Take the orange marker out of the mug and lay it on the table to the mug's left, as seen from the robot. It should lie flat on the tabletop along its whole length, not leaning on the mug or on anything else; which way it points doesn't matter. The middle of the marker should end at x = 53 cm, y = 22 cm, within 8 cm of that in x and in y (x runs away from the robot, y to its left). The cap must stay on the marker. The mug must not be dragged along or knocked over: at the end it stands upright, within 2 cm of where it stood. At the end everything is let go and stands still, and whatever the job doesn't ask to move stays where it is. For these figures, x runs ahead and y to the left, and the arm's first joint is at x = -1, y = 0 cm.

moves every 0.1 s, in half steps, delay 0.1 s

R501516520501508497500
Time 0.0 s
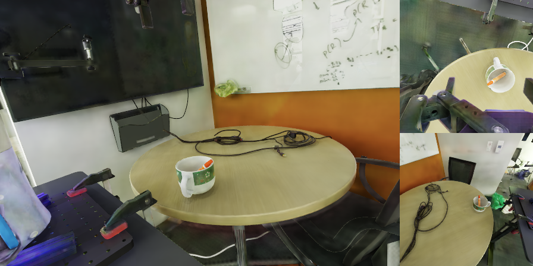C515 R489482352502600501417501555088e383402293

R503532541502516495500
R506568575504534489500
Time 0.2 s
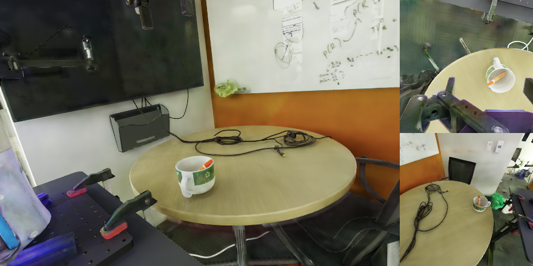C515 R489483352502600501418501557088e383402293

R507596604506550486500
R506616614507564483500
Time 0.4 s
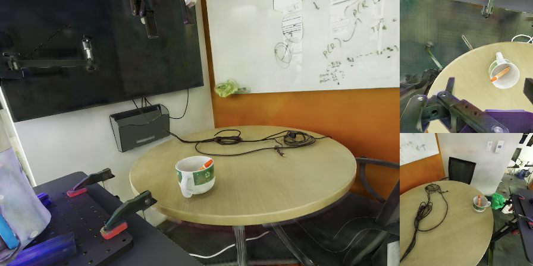C515 R490486355505600501421503561088e384402294

R505626612506572481500
R507626602508576480485
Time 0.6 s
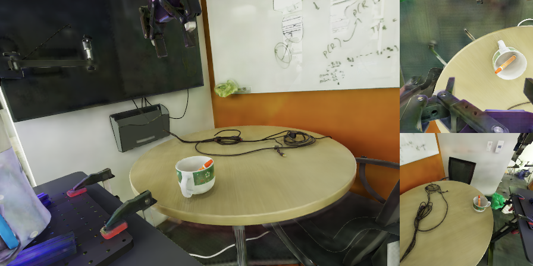C515 R490496366511599502434506575088e387398300

R508624592508578480485
R511622584510578479476
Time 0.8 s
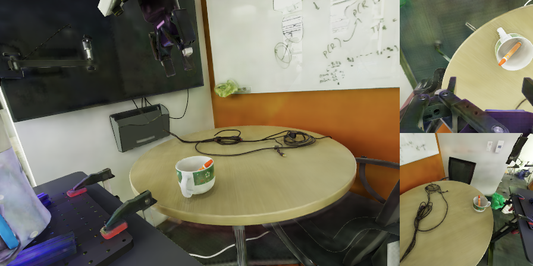C515 R490505374517598501450508586080e391395307

R514622580510578479486
R516626577509578478476
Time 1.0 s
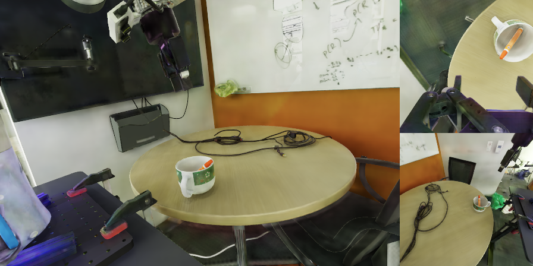C515 R490514380523597499468508595069e396393316

R515632580510578479483
R515642587511578481479e693510620
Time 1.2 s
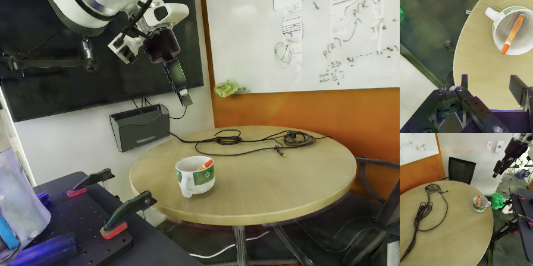C515 R490522384528596495487509599054e402391325

R517652601514582479488e738532604
R518658607514578479487e757554597
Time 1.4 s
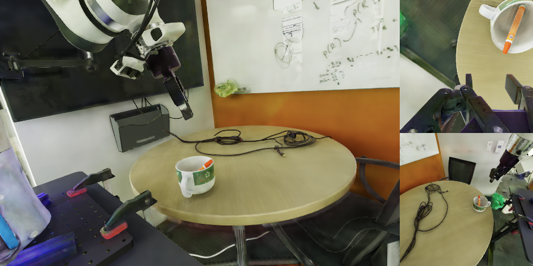C515 R490530387532594491502509600044e410391332

R518670612514576479500e762576599
R519660600513566482500e741586591
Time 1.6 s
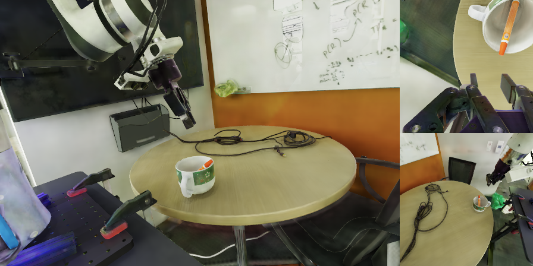C515 R490537392534593488515507599036e420392337

R521648595511554486500e713592585
R521616577511538490500e663578566
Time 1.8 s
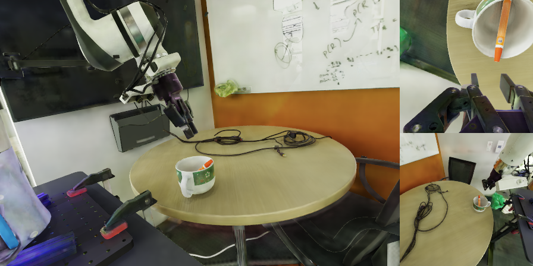C515 R490545396536592485527505596035e432395342

R517580556507524496500
R516540532504512498500
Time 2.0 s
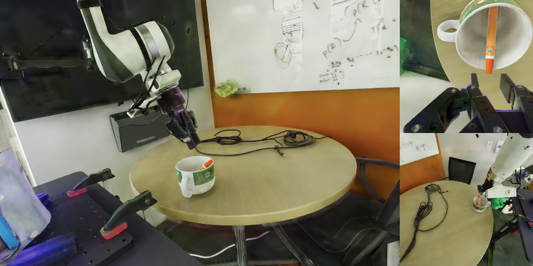C515 R491554401536592484537502593035e444400346

R518510518502506495500
R516496510501502493500
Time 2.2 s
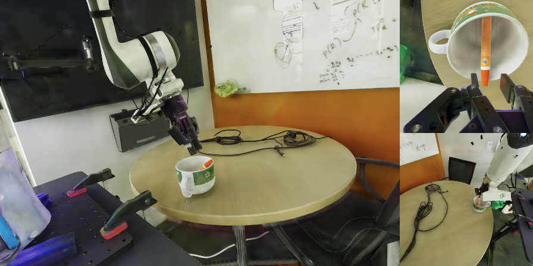C515 R491558403534593484540501592035e449403348

R513492504498502492500
R508494503497500495500
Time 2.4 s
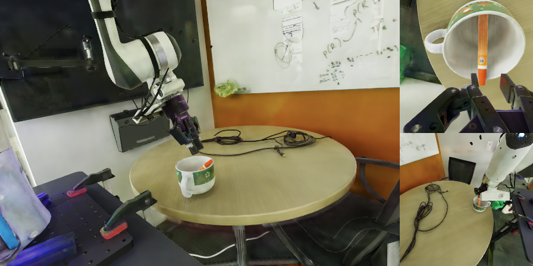C515 R492558404535593485540500592035e450404348

R503496501
hold
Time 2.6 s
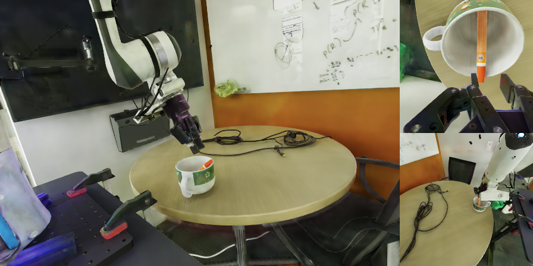C515 R493557404536592484540500591035e450404348

hold
hold
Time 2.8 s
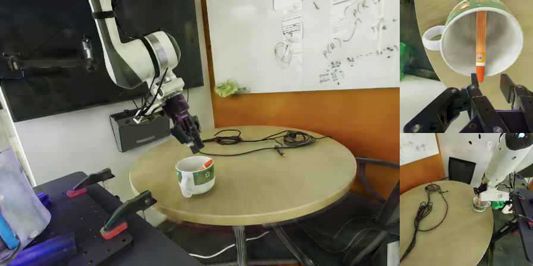C515 R493557404536592484540500592035e450404349

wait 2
R498520496500502500500
R498538492499504498500
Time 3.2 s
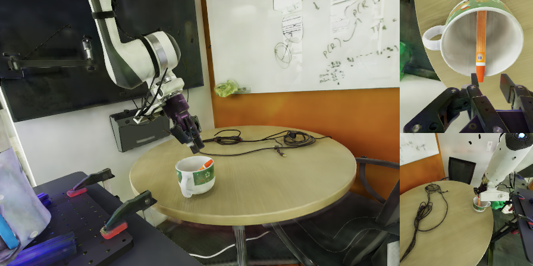C515 R493557404537592484540500592035e450404349

R497564490499506498500
R498584492500508500500
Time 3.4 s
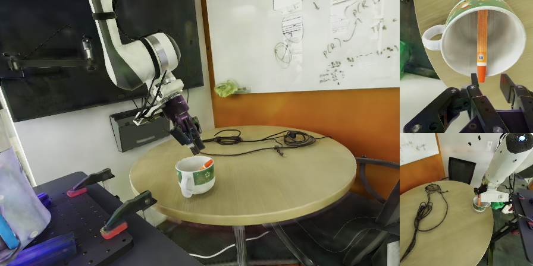C515 R493559403538591483541500591035e451405349

R501588497501506502500
R505584502
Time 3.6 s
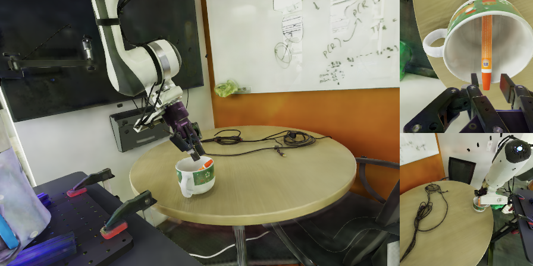C515 R493564402539590483542499591035e454407351

R504568504
R505554506
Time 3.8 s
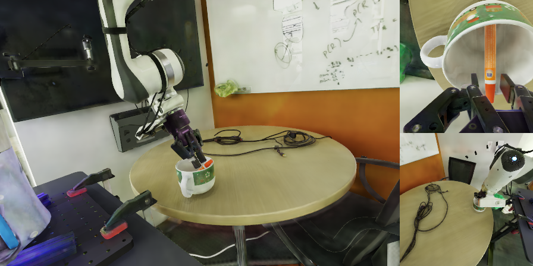C515 R493569402538591482543500590035e458411353

R504536507
R501522506
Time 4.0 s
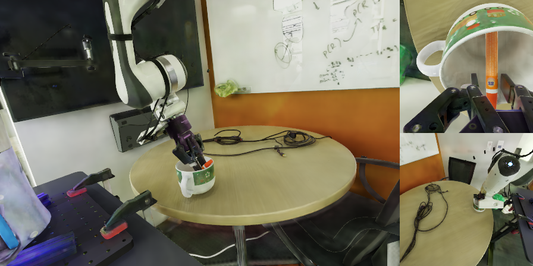C515 R494572402538591482543500590035e460413354

R500514504
R499508503
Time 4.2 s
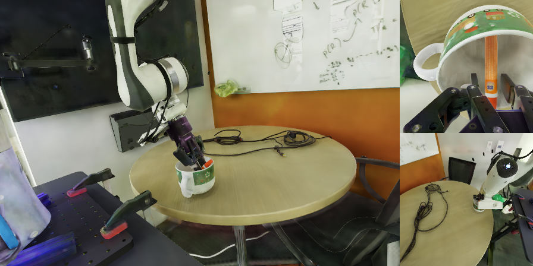C515 R494574402538591482543500590035e461415355

R499508503
R498508501
R498508501
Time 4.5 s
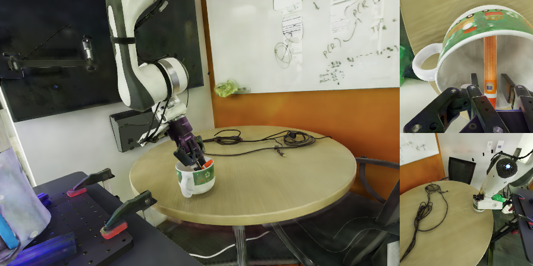C515 R494574402538591482543500590035e461415355

R498506501
R499504503
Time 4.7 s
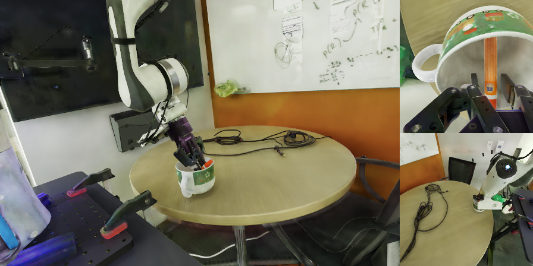C515 R494574402538591482543500590035e462415355

hold
hold
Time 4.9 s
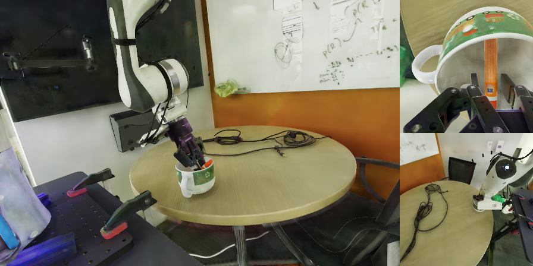C515 R494575402537591482543500590035e462415355

hold
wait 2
R498500501500500500465
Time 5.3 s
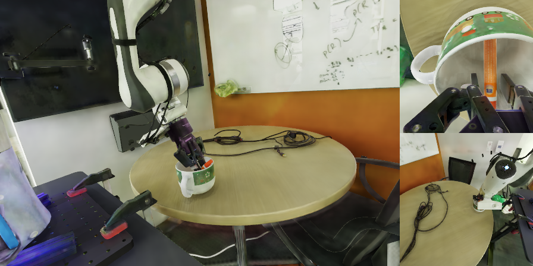C515 R494575403537591482544500590035e462416355

R498500501500500500465
R498500501500500500468
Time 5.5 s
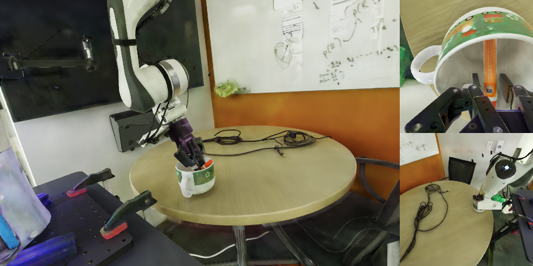C515 R494575403537591482543500590032e462416355

R499500498500500500477
R499498498500500500485
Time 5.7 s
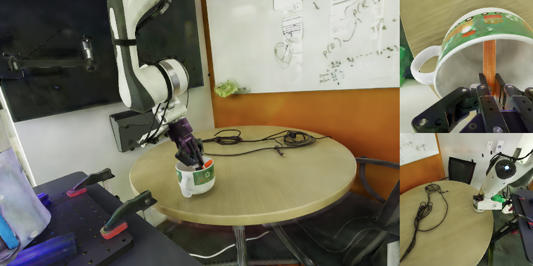C515 R494575403538591482543500590015e462415355

R499498498500500500485
R499482498500500500485
R501468497
R501438497
R503408496
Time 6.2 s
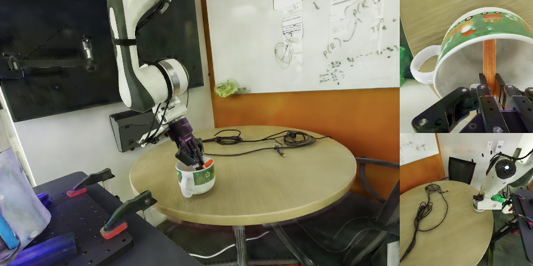C515 R494575403538591482543500590015e462415355

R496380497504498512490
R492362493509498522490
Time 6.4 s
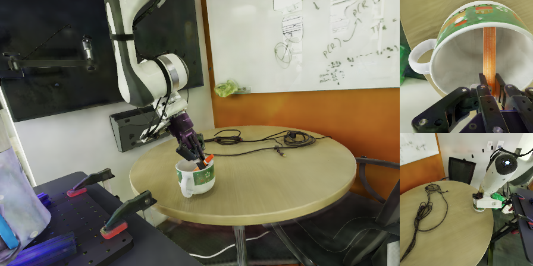C515 R495571404538591482544499590015e460413355

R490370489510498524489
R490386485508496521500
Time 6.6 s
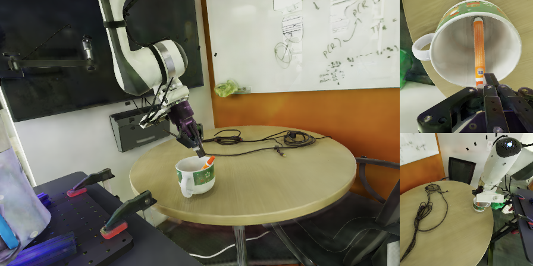C515 R495560406532594485545499589001e454407350

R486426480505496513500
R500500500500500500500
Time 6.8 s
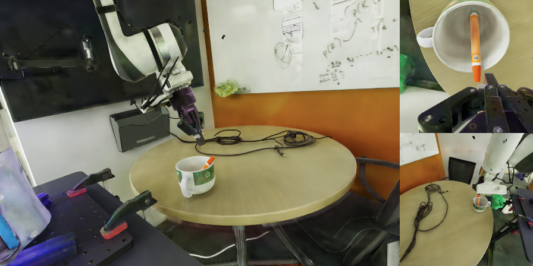C515 R496554407528595487545499589000e449403346

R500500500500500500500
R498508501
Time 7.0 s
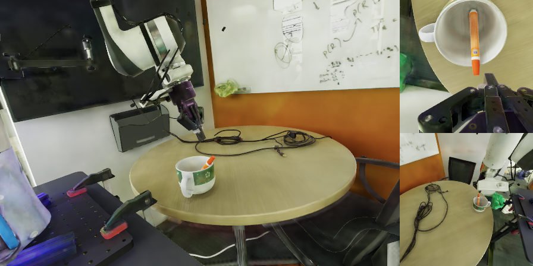C515 R496550406529595488544498590000e446401344

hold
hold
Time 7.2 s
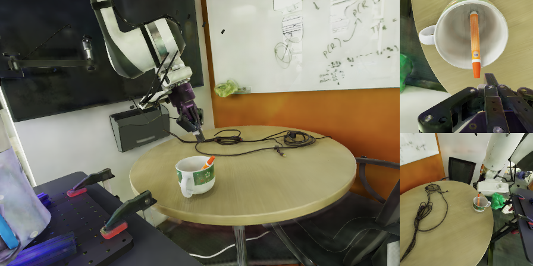C515 R495551406528595488545498590000e446401345

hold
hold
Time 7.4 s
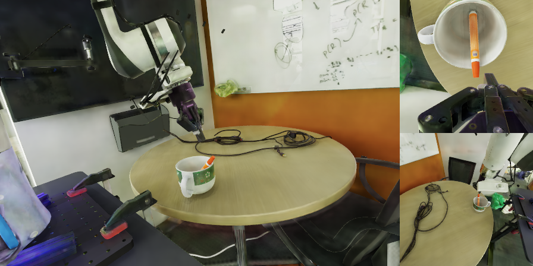C515 R496551407529595488545498589000e447401345

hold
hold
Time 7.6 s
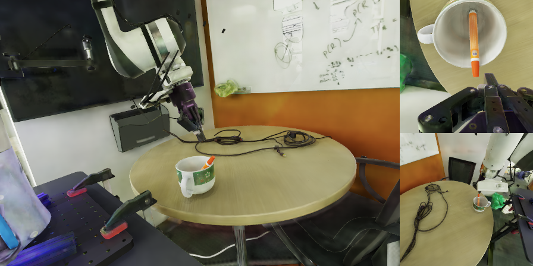C515 R496550407529595488545498589000e447401345

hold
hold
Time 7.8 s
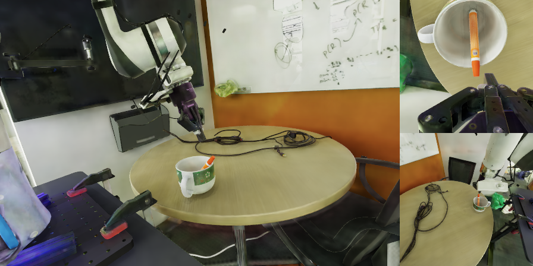C515 R496551406528595488545498589000e447401344

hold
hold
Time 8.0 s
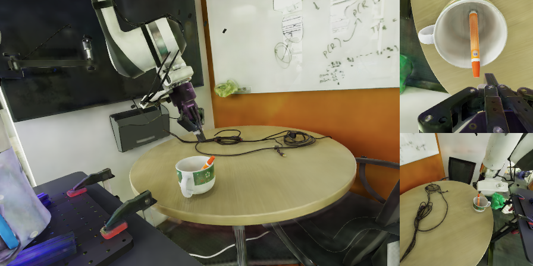C515 R496551406528595488545498589000e447401344

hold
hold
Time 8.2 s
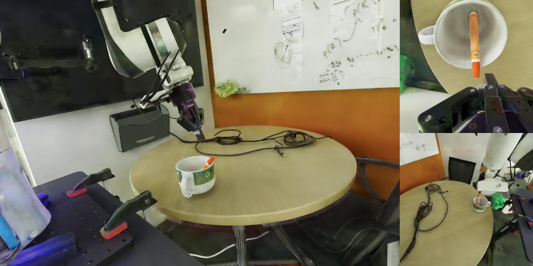C515 R496551407527595488545498589000e447401344

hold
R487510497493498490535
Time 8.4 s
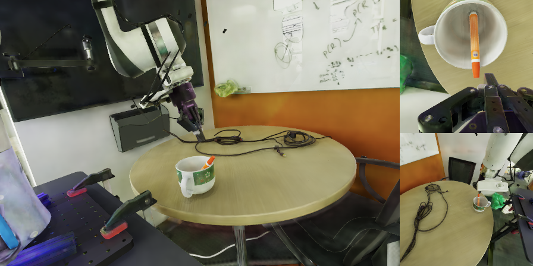C515 R496551407527595488545498589000e447401344

R475518495487496479535
R468528494484496472532
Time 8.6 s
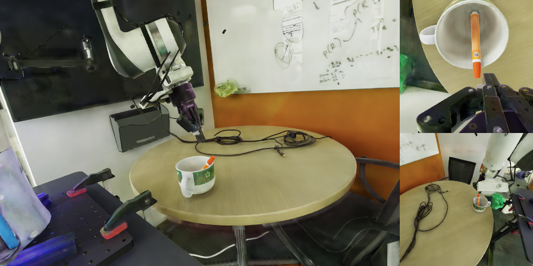C515 R495551406528595486544500590007e447401345

R464534496485496470523
R478526496490498476514
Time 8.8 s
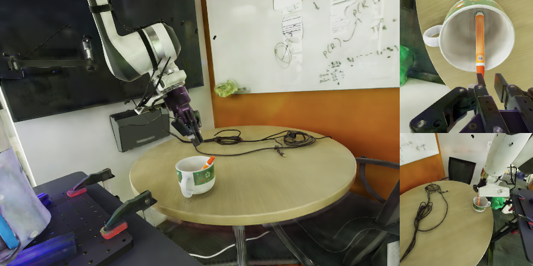C515 R492553406534592482543501591025e447402347

R493516495496500484506
R506506495499500489500
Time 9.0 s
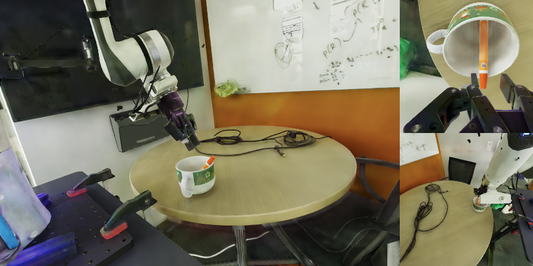C515 R490555406538590480542502591035e448403349

R513500495502500490500
R513498495502500490500
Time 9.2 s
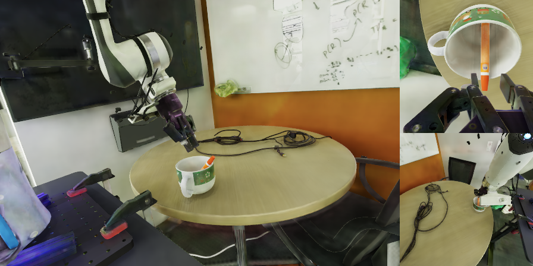C515 R489556406539590479542503591035e448403350

R511498499503500492500
R506498499502500495500
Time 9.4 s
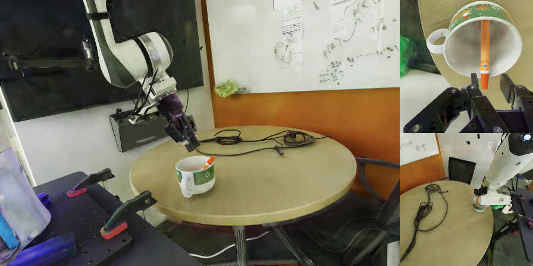C515 R490556405540589480542502591035e448403350

hold
hold
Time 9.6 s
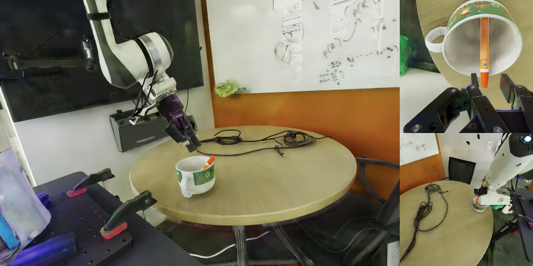C515 R490556405541589480542501591035e448404351

hold
hold
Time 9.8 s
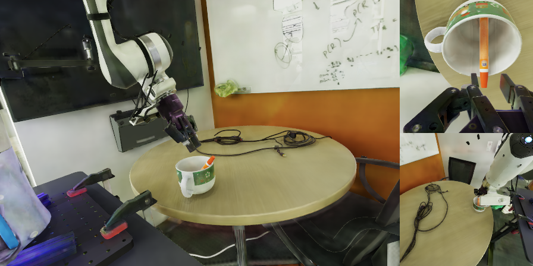C515 R490556405542589480542501591035e448404351

hold
hold
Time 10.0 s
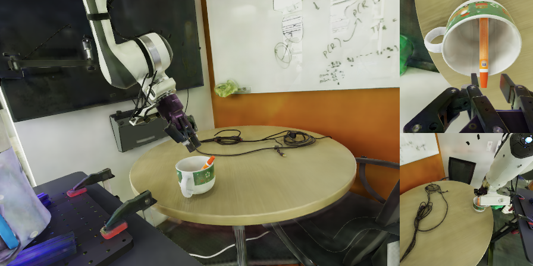C515 R490556405542589480542501591035e448404351

R504518496
R509538491
R514566488
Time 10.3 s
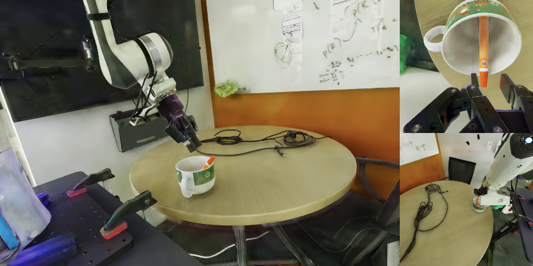C515 R491556405543588480542500591035e448404351

R514590488499504503500
R513596495
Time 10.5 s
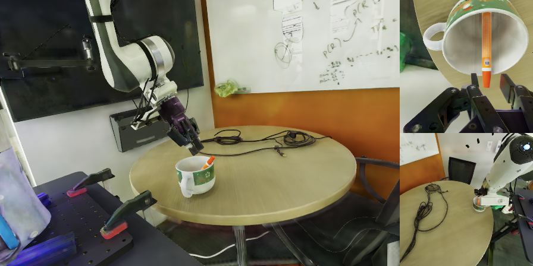C515 R492558404544587480541500591035e449405351

R514594502501502506500
R512576505
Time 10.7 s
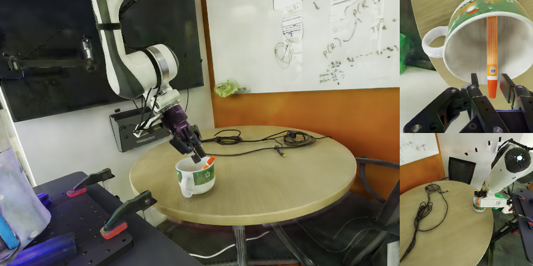C515 R494564402544587480542500591035e453408353

R508562507
R504540509
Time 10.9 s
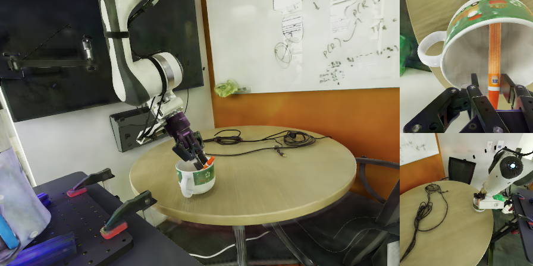C515 R495570401543588479542501591035e458412355

R501526511
R499516512
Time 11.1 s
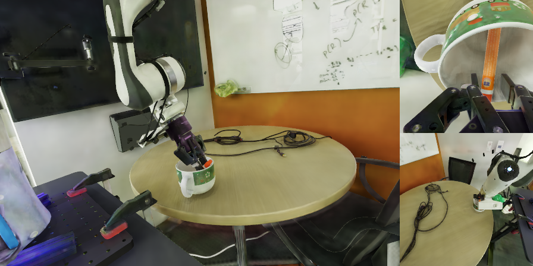C515 R495572401543588479542501591035e460414356

R498512510
R497512508
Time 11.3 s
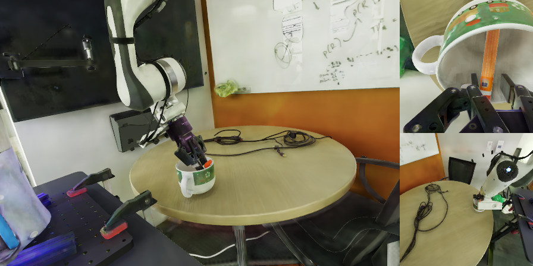C515 R496573401543588480542501591035e460415356

R496512506
R497510504
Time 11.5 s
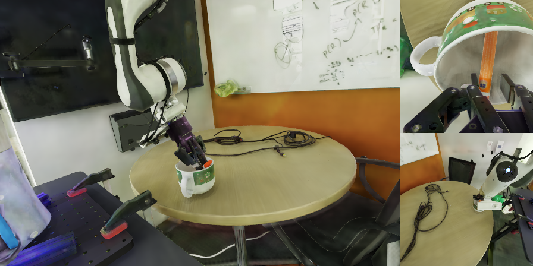C515 R495573402542588480542500591035e461415356

R499506503
hold
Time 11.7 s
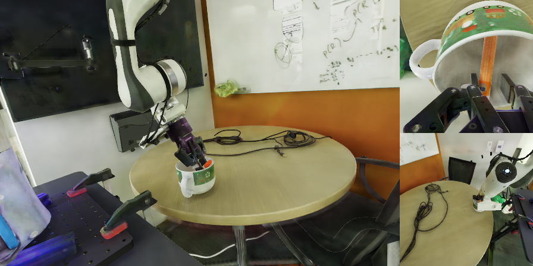C515 R495574402542589480542501591035e461416357

hold
hold
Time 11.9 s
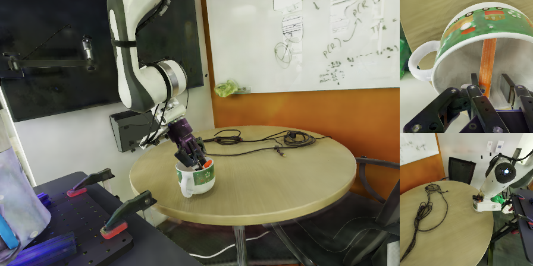C515 R495575402542589480542501591035e462416357

hold
hold
R501498497500500500465
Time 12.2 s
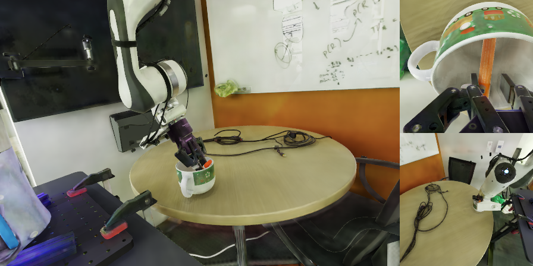C515 R495575403542589480542501591035e462416357

R501498497500500500465
R499498498500500500469
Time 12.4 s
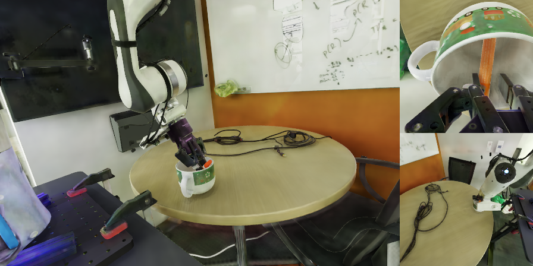C515 R495575403542589480543501591027e462416357

R499498498500500500478
R499498498500500500484
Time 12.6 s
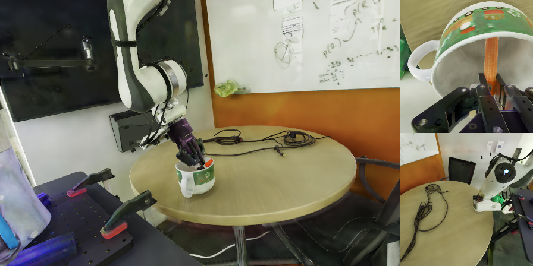C515 R495575402542589480543501590016e462416357

R499496498500500500484
R501480497500500500484
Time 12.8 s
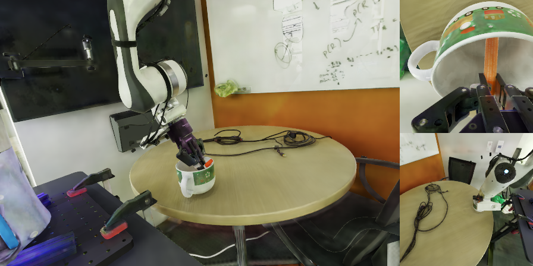C515 R495574402542589480543501590016e461416357

R501464497
R501434497
R498410496
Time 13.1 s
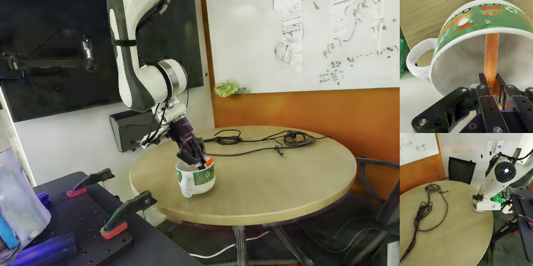C515 R496573403543588480543500590016e461415356

R493384495504500512490
R488366495506500521490
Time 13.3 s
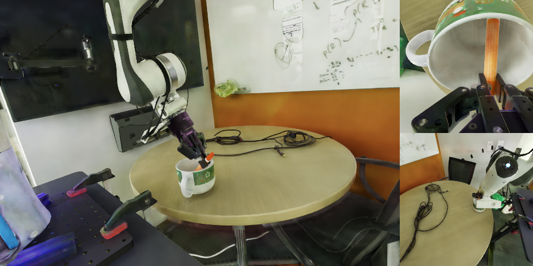C515 R497570403543588480543499590016e459413355

R487374493510498524490
R487388493509498522490
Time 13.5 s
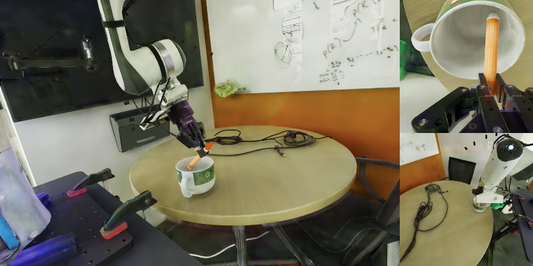C515 R497559405537591482544500590016e453406350

R485428488505496515490
R480462488503496510490
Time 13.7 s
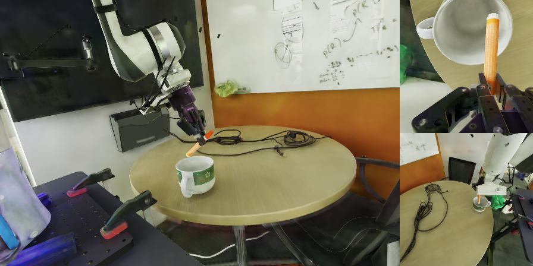C515 R497551405533593484544500590016e447402346

R479486490501498506490
R480496492501498506490
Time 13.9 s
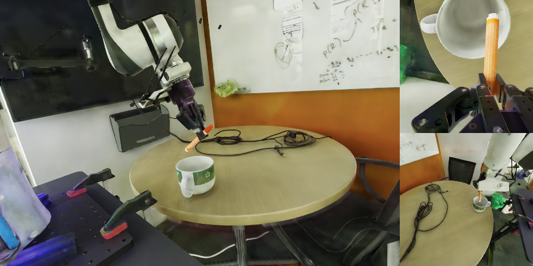C515 R497548405533593485543499590016e444400345

R485498496501498506490
R487496497501500506490
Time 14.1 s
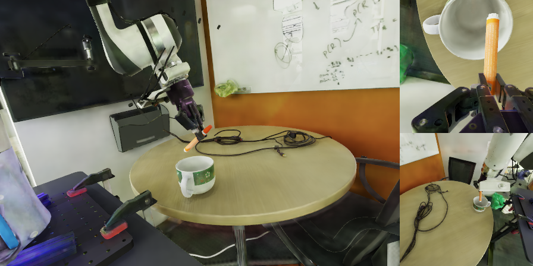C515 R496548404533593485543500590016e443399344

R492496497
R496494497
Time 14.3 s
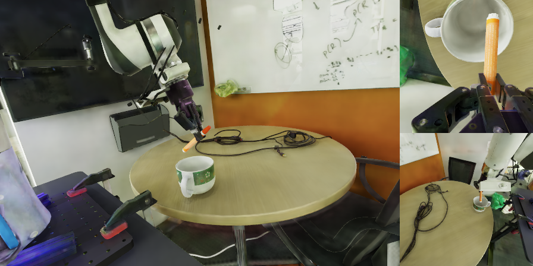C515 R495548404531594485543500590015e443399344

R497496499
hold
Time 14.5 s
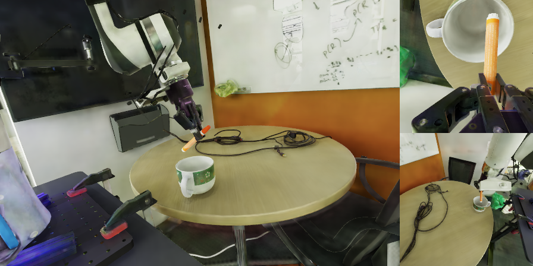C515 R495548404530594485543500590015e443399344

hold
hold
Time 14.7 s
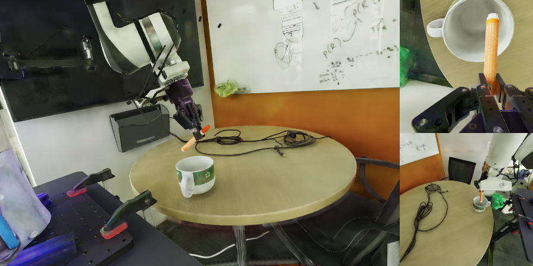C515 R495547404530594485543500590015e442399344

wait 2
R490502525503500505490
R480504553505500511490
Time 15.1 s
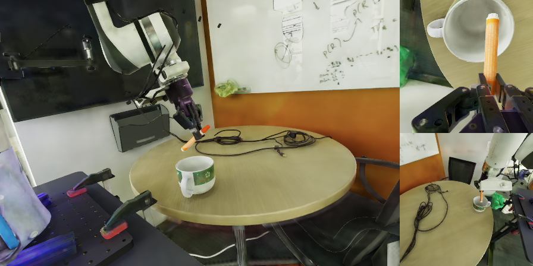C515 R495547404530594485543500590015e442399344

R462514598512500523490
R451524634515498535490
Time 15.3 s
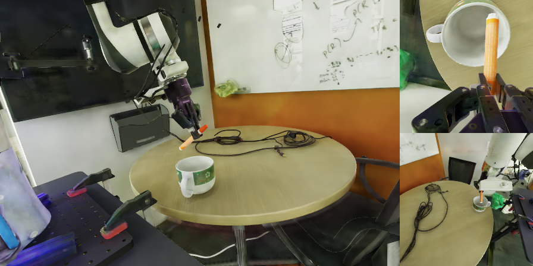C515 R492547407527595487543500590015e442399344

R445548658522498547490
R445568667523500555490
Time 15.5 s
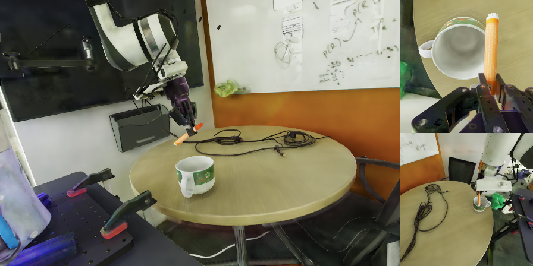C515 R488547416520598491543500590015e445400346

R448594663525500559490
R449614658524502562490e658646551
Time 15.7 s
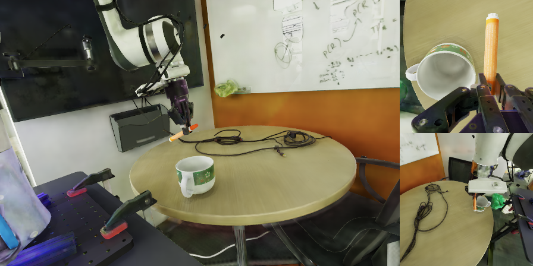C515 R483549428508600497542499591015e451405348

R456636643523502554490e643662562
R459650632519502546490
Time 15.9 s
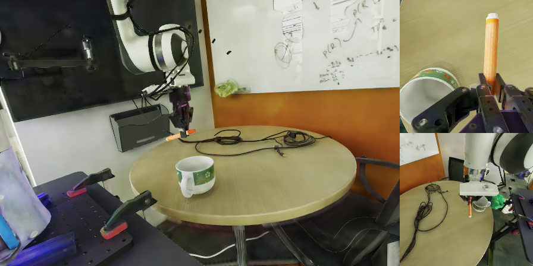C515 R479555438494600503542499591015e461413351

R466654607511502530490
R473652585505502518490
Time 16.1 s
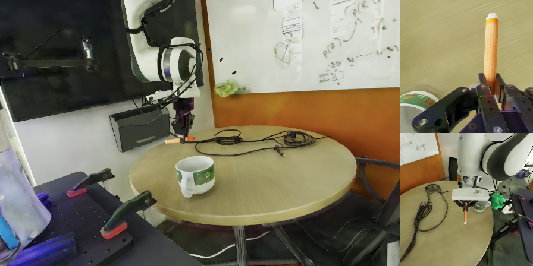C515 R476564446484598509542499591015e469422354

R484636562500500509490
R493616544
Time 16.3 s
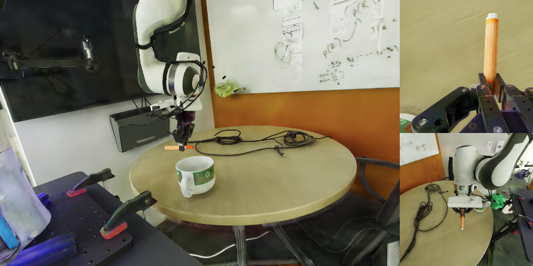C515 R474573451478597511543500590015e474432359

R501590529
R506572517e499552543
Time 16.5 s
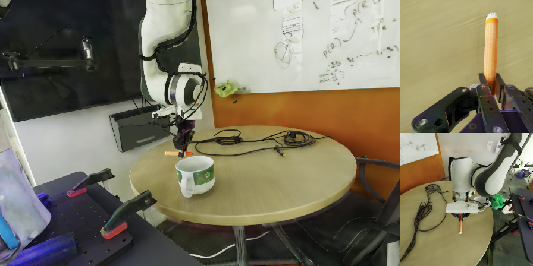C515 R472580454476597511543500590015e475438362

R509552509497500495490e497536533
R509540504496500496490
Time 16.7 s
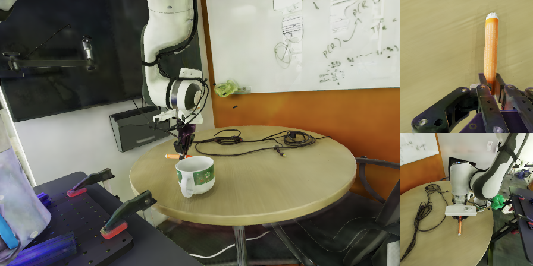C515 R472583455476596511543500590015e476440364

R505532502496500496490
R503528501
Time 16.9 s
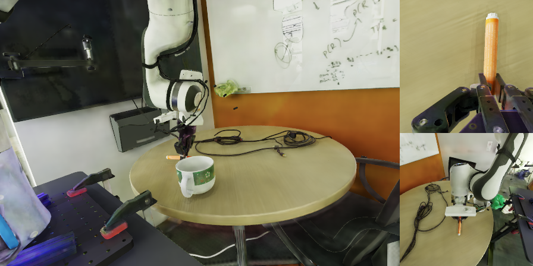C515 R473584456477597512543499590015e476441365

R502528499
R501528497
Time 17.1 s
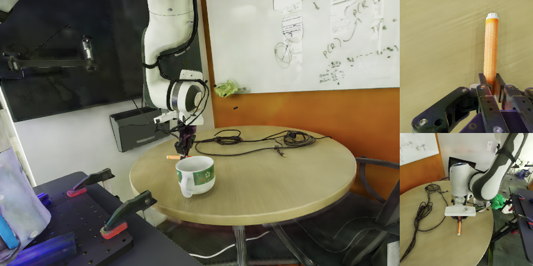C515 R473584456477597512543499590015e476441365

R500526500
R500520500
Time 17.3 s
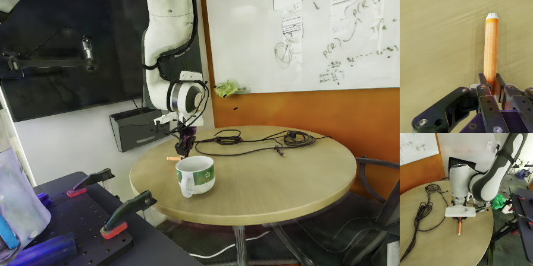C515 R473585456478597511542500591015e475442366

R501512502
R503504501
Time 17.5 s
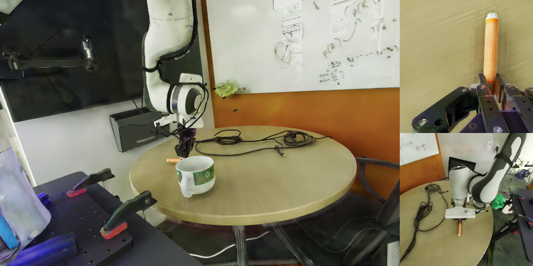C515 R473587456478597510542500591015e475443367

hold
R504496498
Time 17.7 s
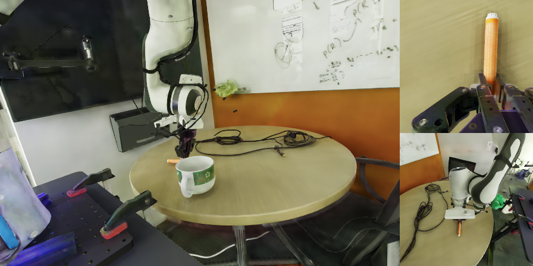C515 R473588456478597510542501591015e475444368

R501496497
R500496496
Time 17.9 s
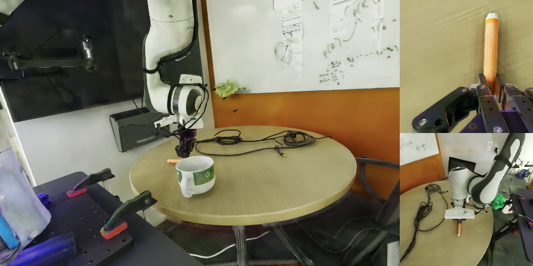C515 R473588456479597510543500590015e475444368

R498496496
R498496496
R498496496
R498496496
R498496496
R498496496500500500524
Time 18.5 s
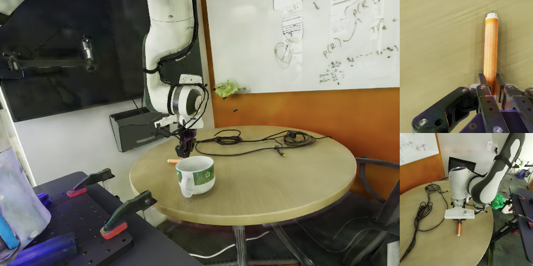C515 R473588456479597510543500590015e475444368

R498496496500500500524
R498496496500500500528
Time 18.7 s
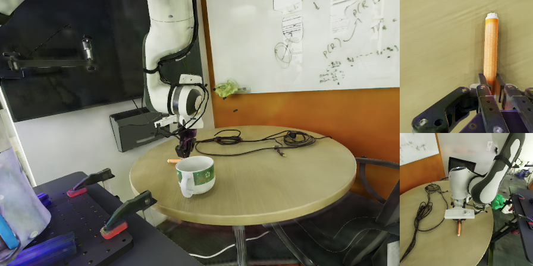C515 R473588456479597510543500590015e475444368

R498494496500500500520
R497476495500500500520
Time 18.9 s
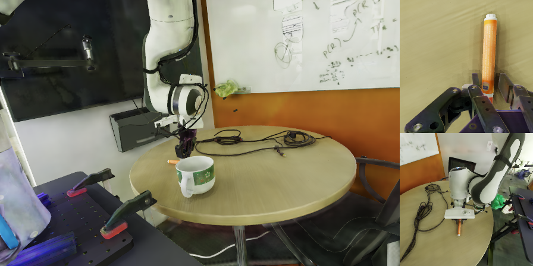C515 R473588456479597510543500590037e475444368

R497458495500500500512
R492424488498500496527
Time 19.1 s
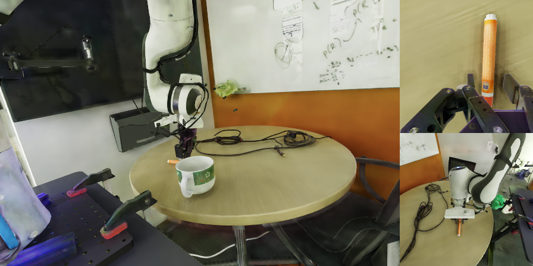C515 R473587456479597510543500590047e475443367

R487396479495500494520
R470378450488498486535
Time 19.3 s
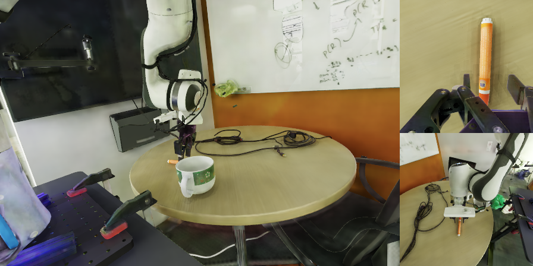C515 R473582457480597511543499590057e474439366

R454368422485498479528
R434382392482500473520e374336467
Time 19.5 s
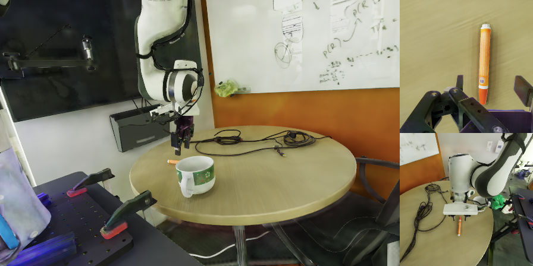C515 R472574455482598510543499590073e471432363

R424400371480500470511e355342466
R430426374484500472500
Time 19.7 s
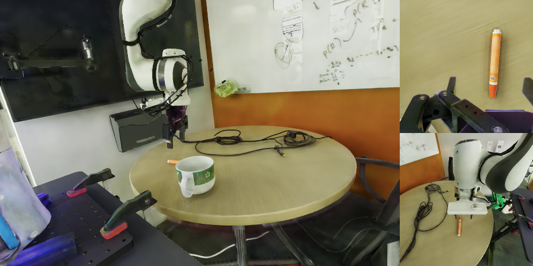C515 R466566449488599506542500591087e464422361

R442446390490500476500
R469464430496500484500
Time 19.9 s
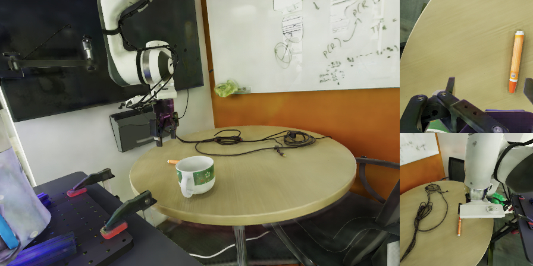C515 R460561440494600500542502591088e455412359

R490480462499500489500
R502488490502500495500
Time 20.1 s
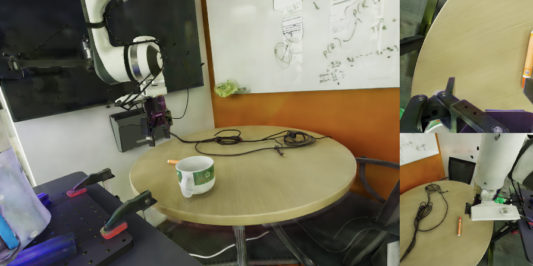C515 R457559433498600498542503591088e449407357

R505496506
R504498512
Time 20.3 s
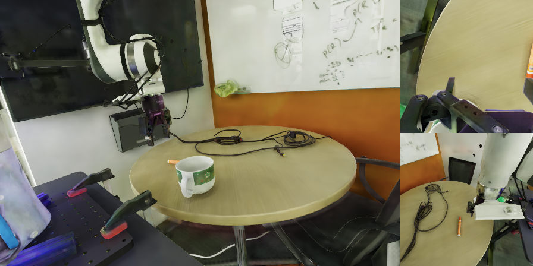C515 R457558431499600498543503590088e448406356

R500500513
R499500512
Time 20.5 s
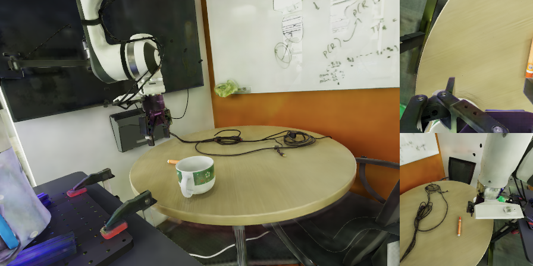C515 R458558432499600498543502590088e448406356

R498500510
R499500507
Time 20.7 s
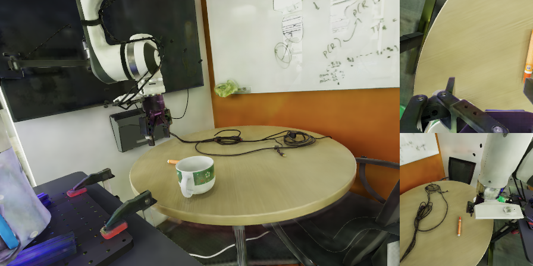C515 R458558432500600499543501590088e447406357

R500500504
hold
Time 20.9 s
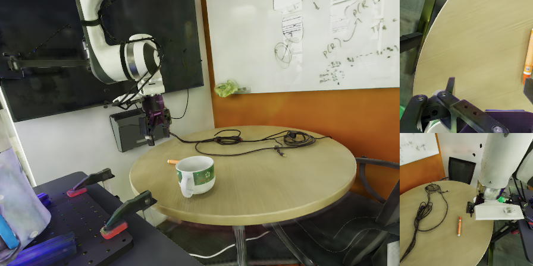C515 R457558433500600499542501591088e447406357

hold
hold
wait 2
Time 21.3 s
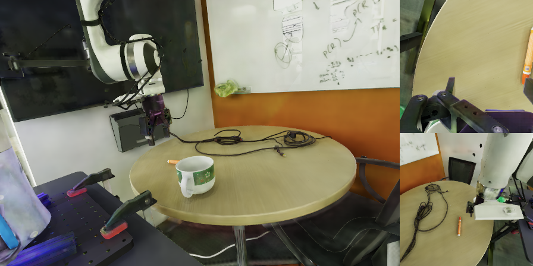C515 R458558433500600500542501591088e447406357

hold
hold
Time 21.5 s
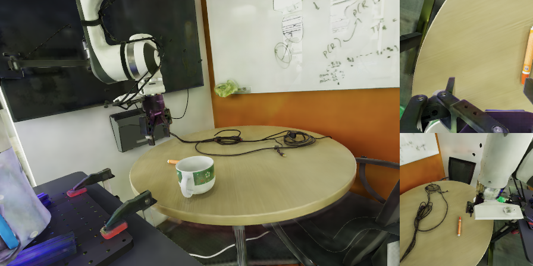C515 R458557433500600500542500591088e447406357

hold
hold
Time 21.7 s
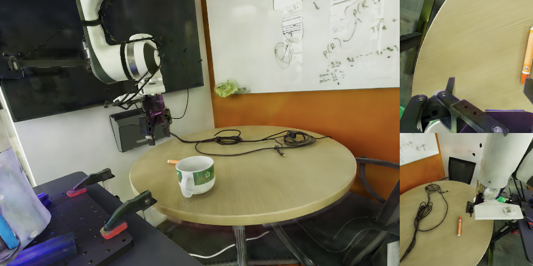C515 R458557433500600500542500591088e447406357

hold
hold
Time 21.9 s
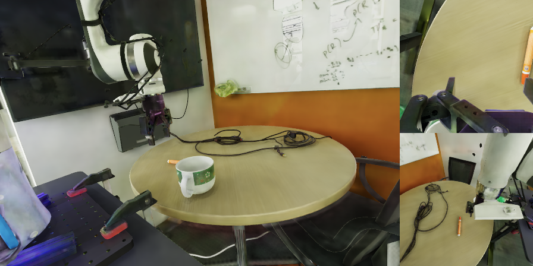C515 R458557433500600500542500591088e447406357

hold
hold
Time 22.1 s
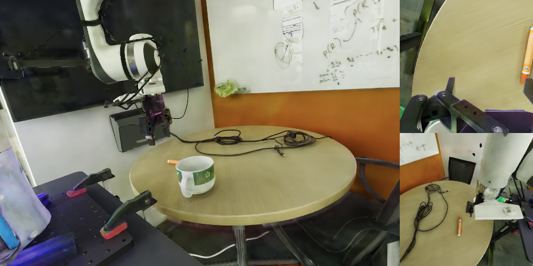C515 R458557433500600500542500591088e447406357

hold
hold
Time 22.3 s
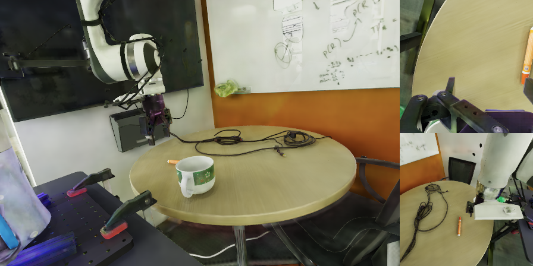C515 R458557433500600500542500591088e447406357

hold
hold
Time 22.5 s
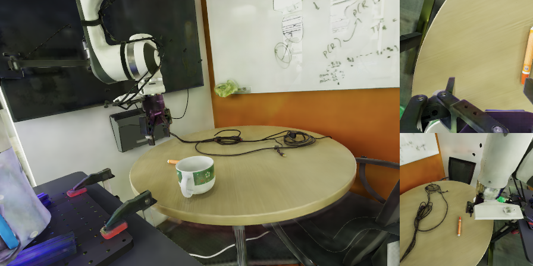C515 R458557433500600500542500591088e447406357

done
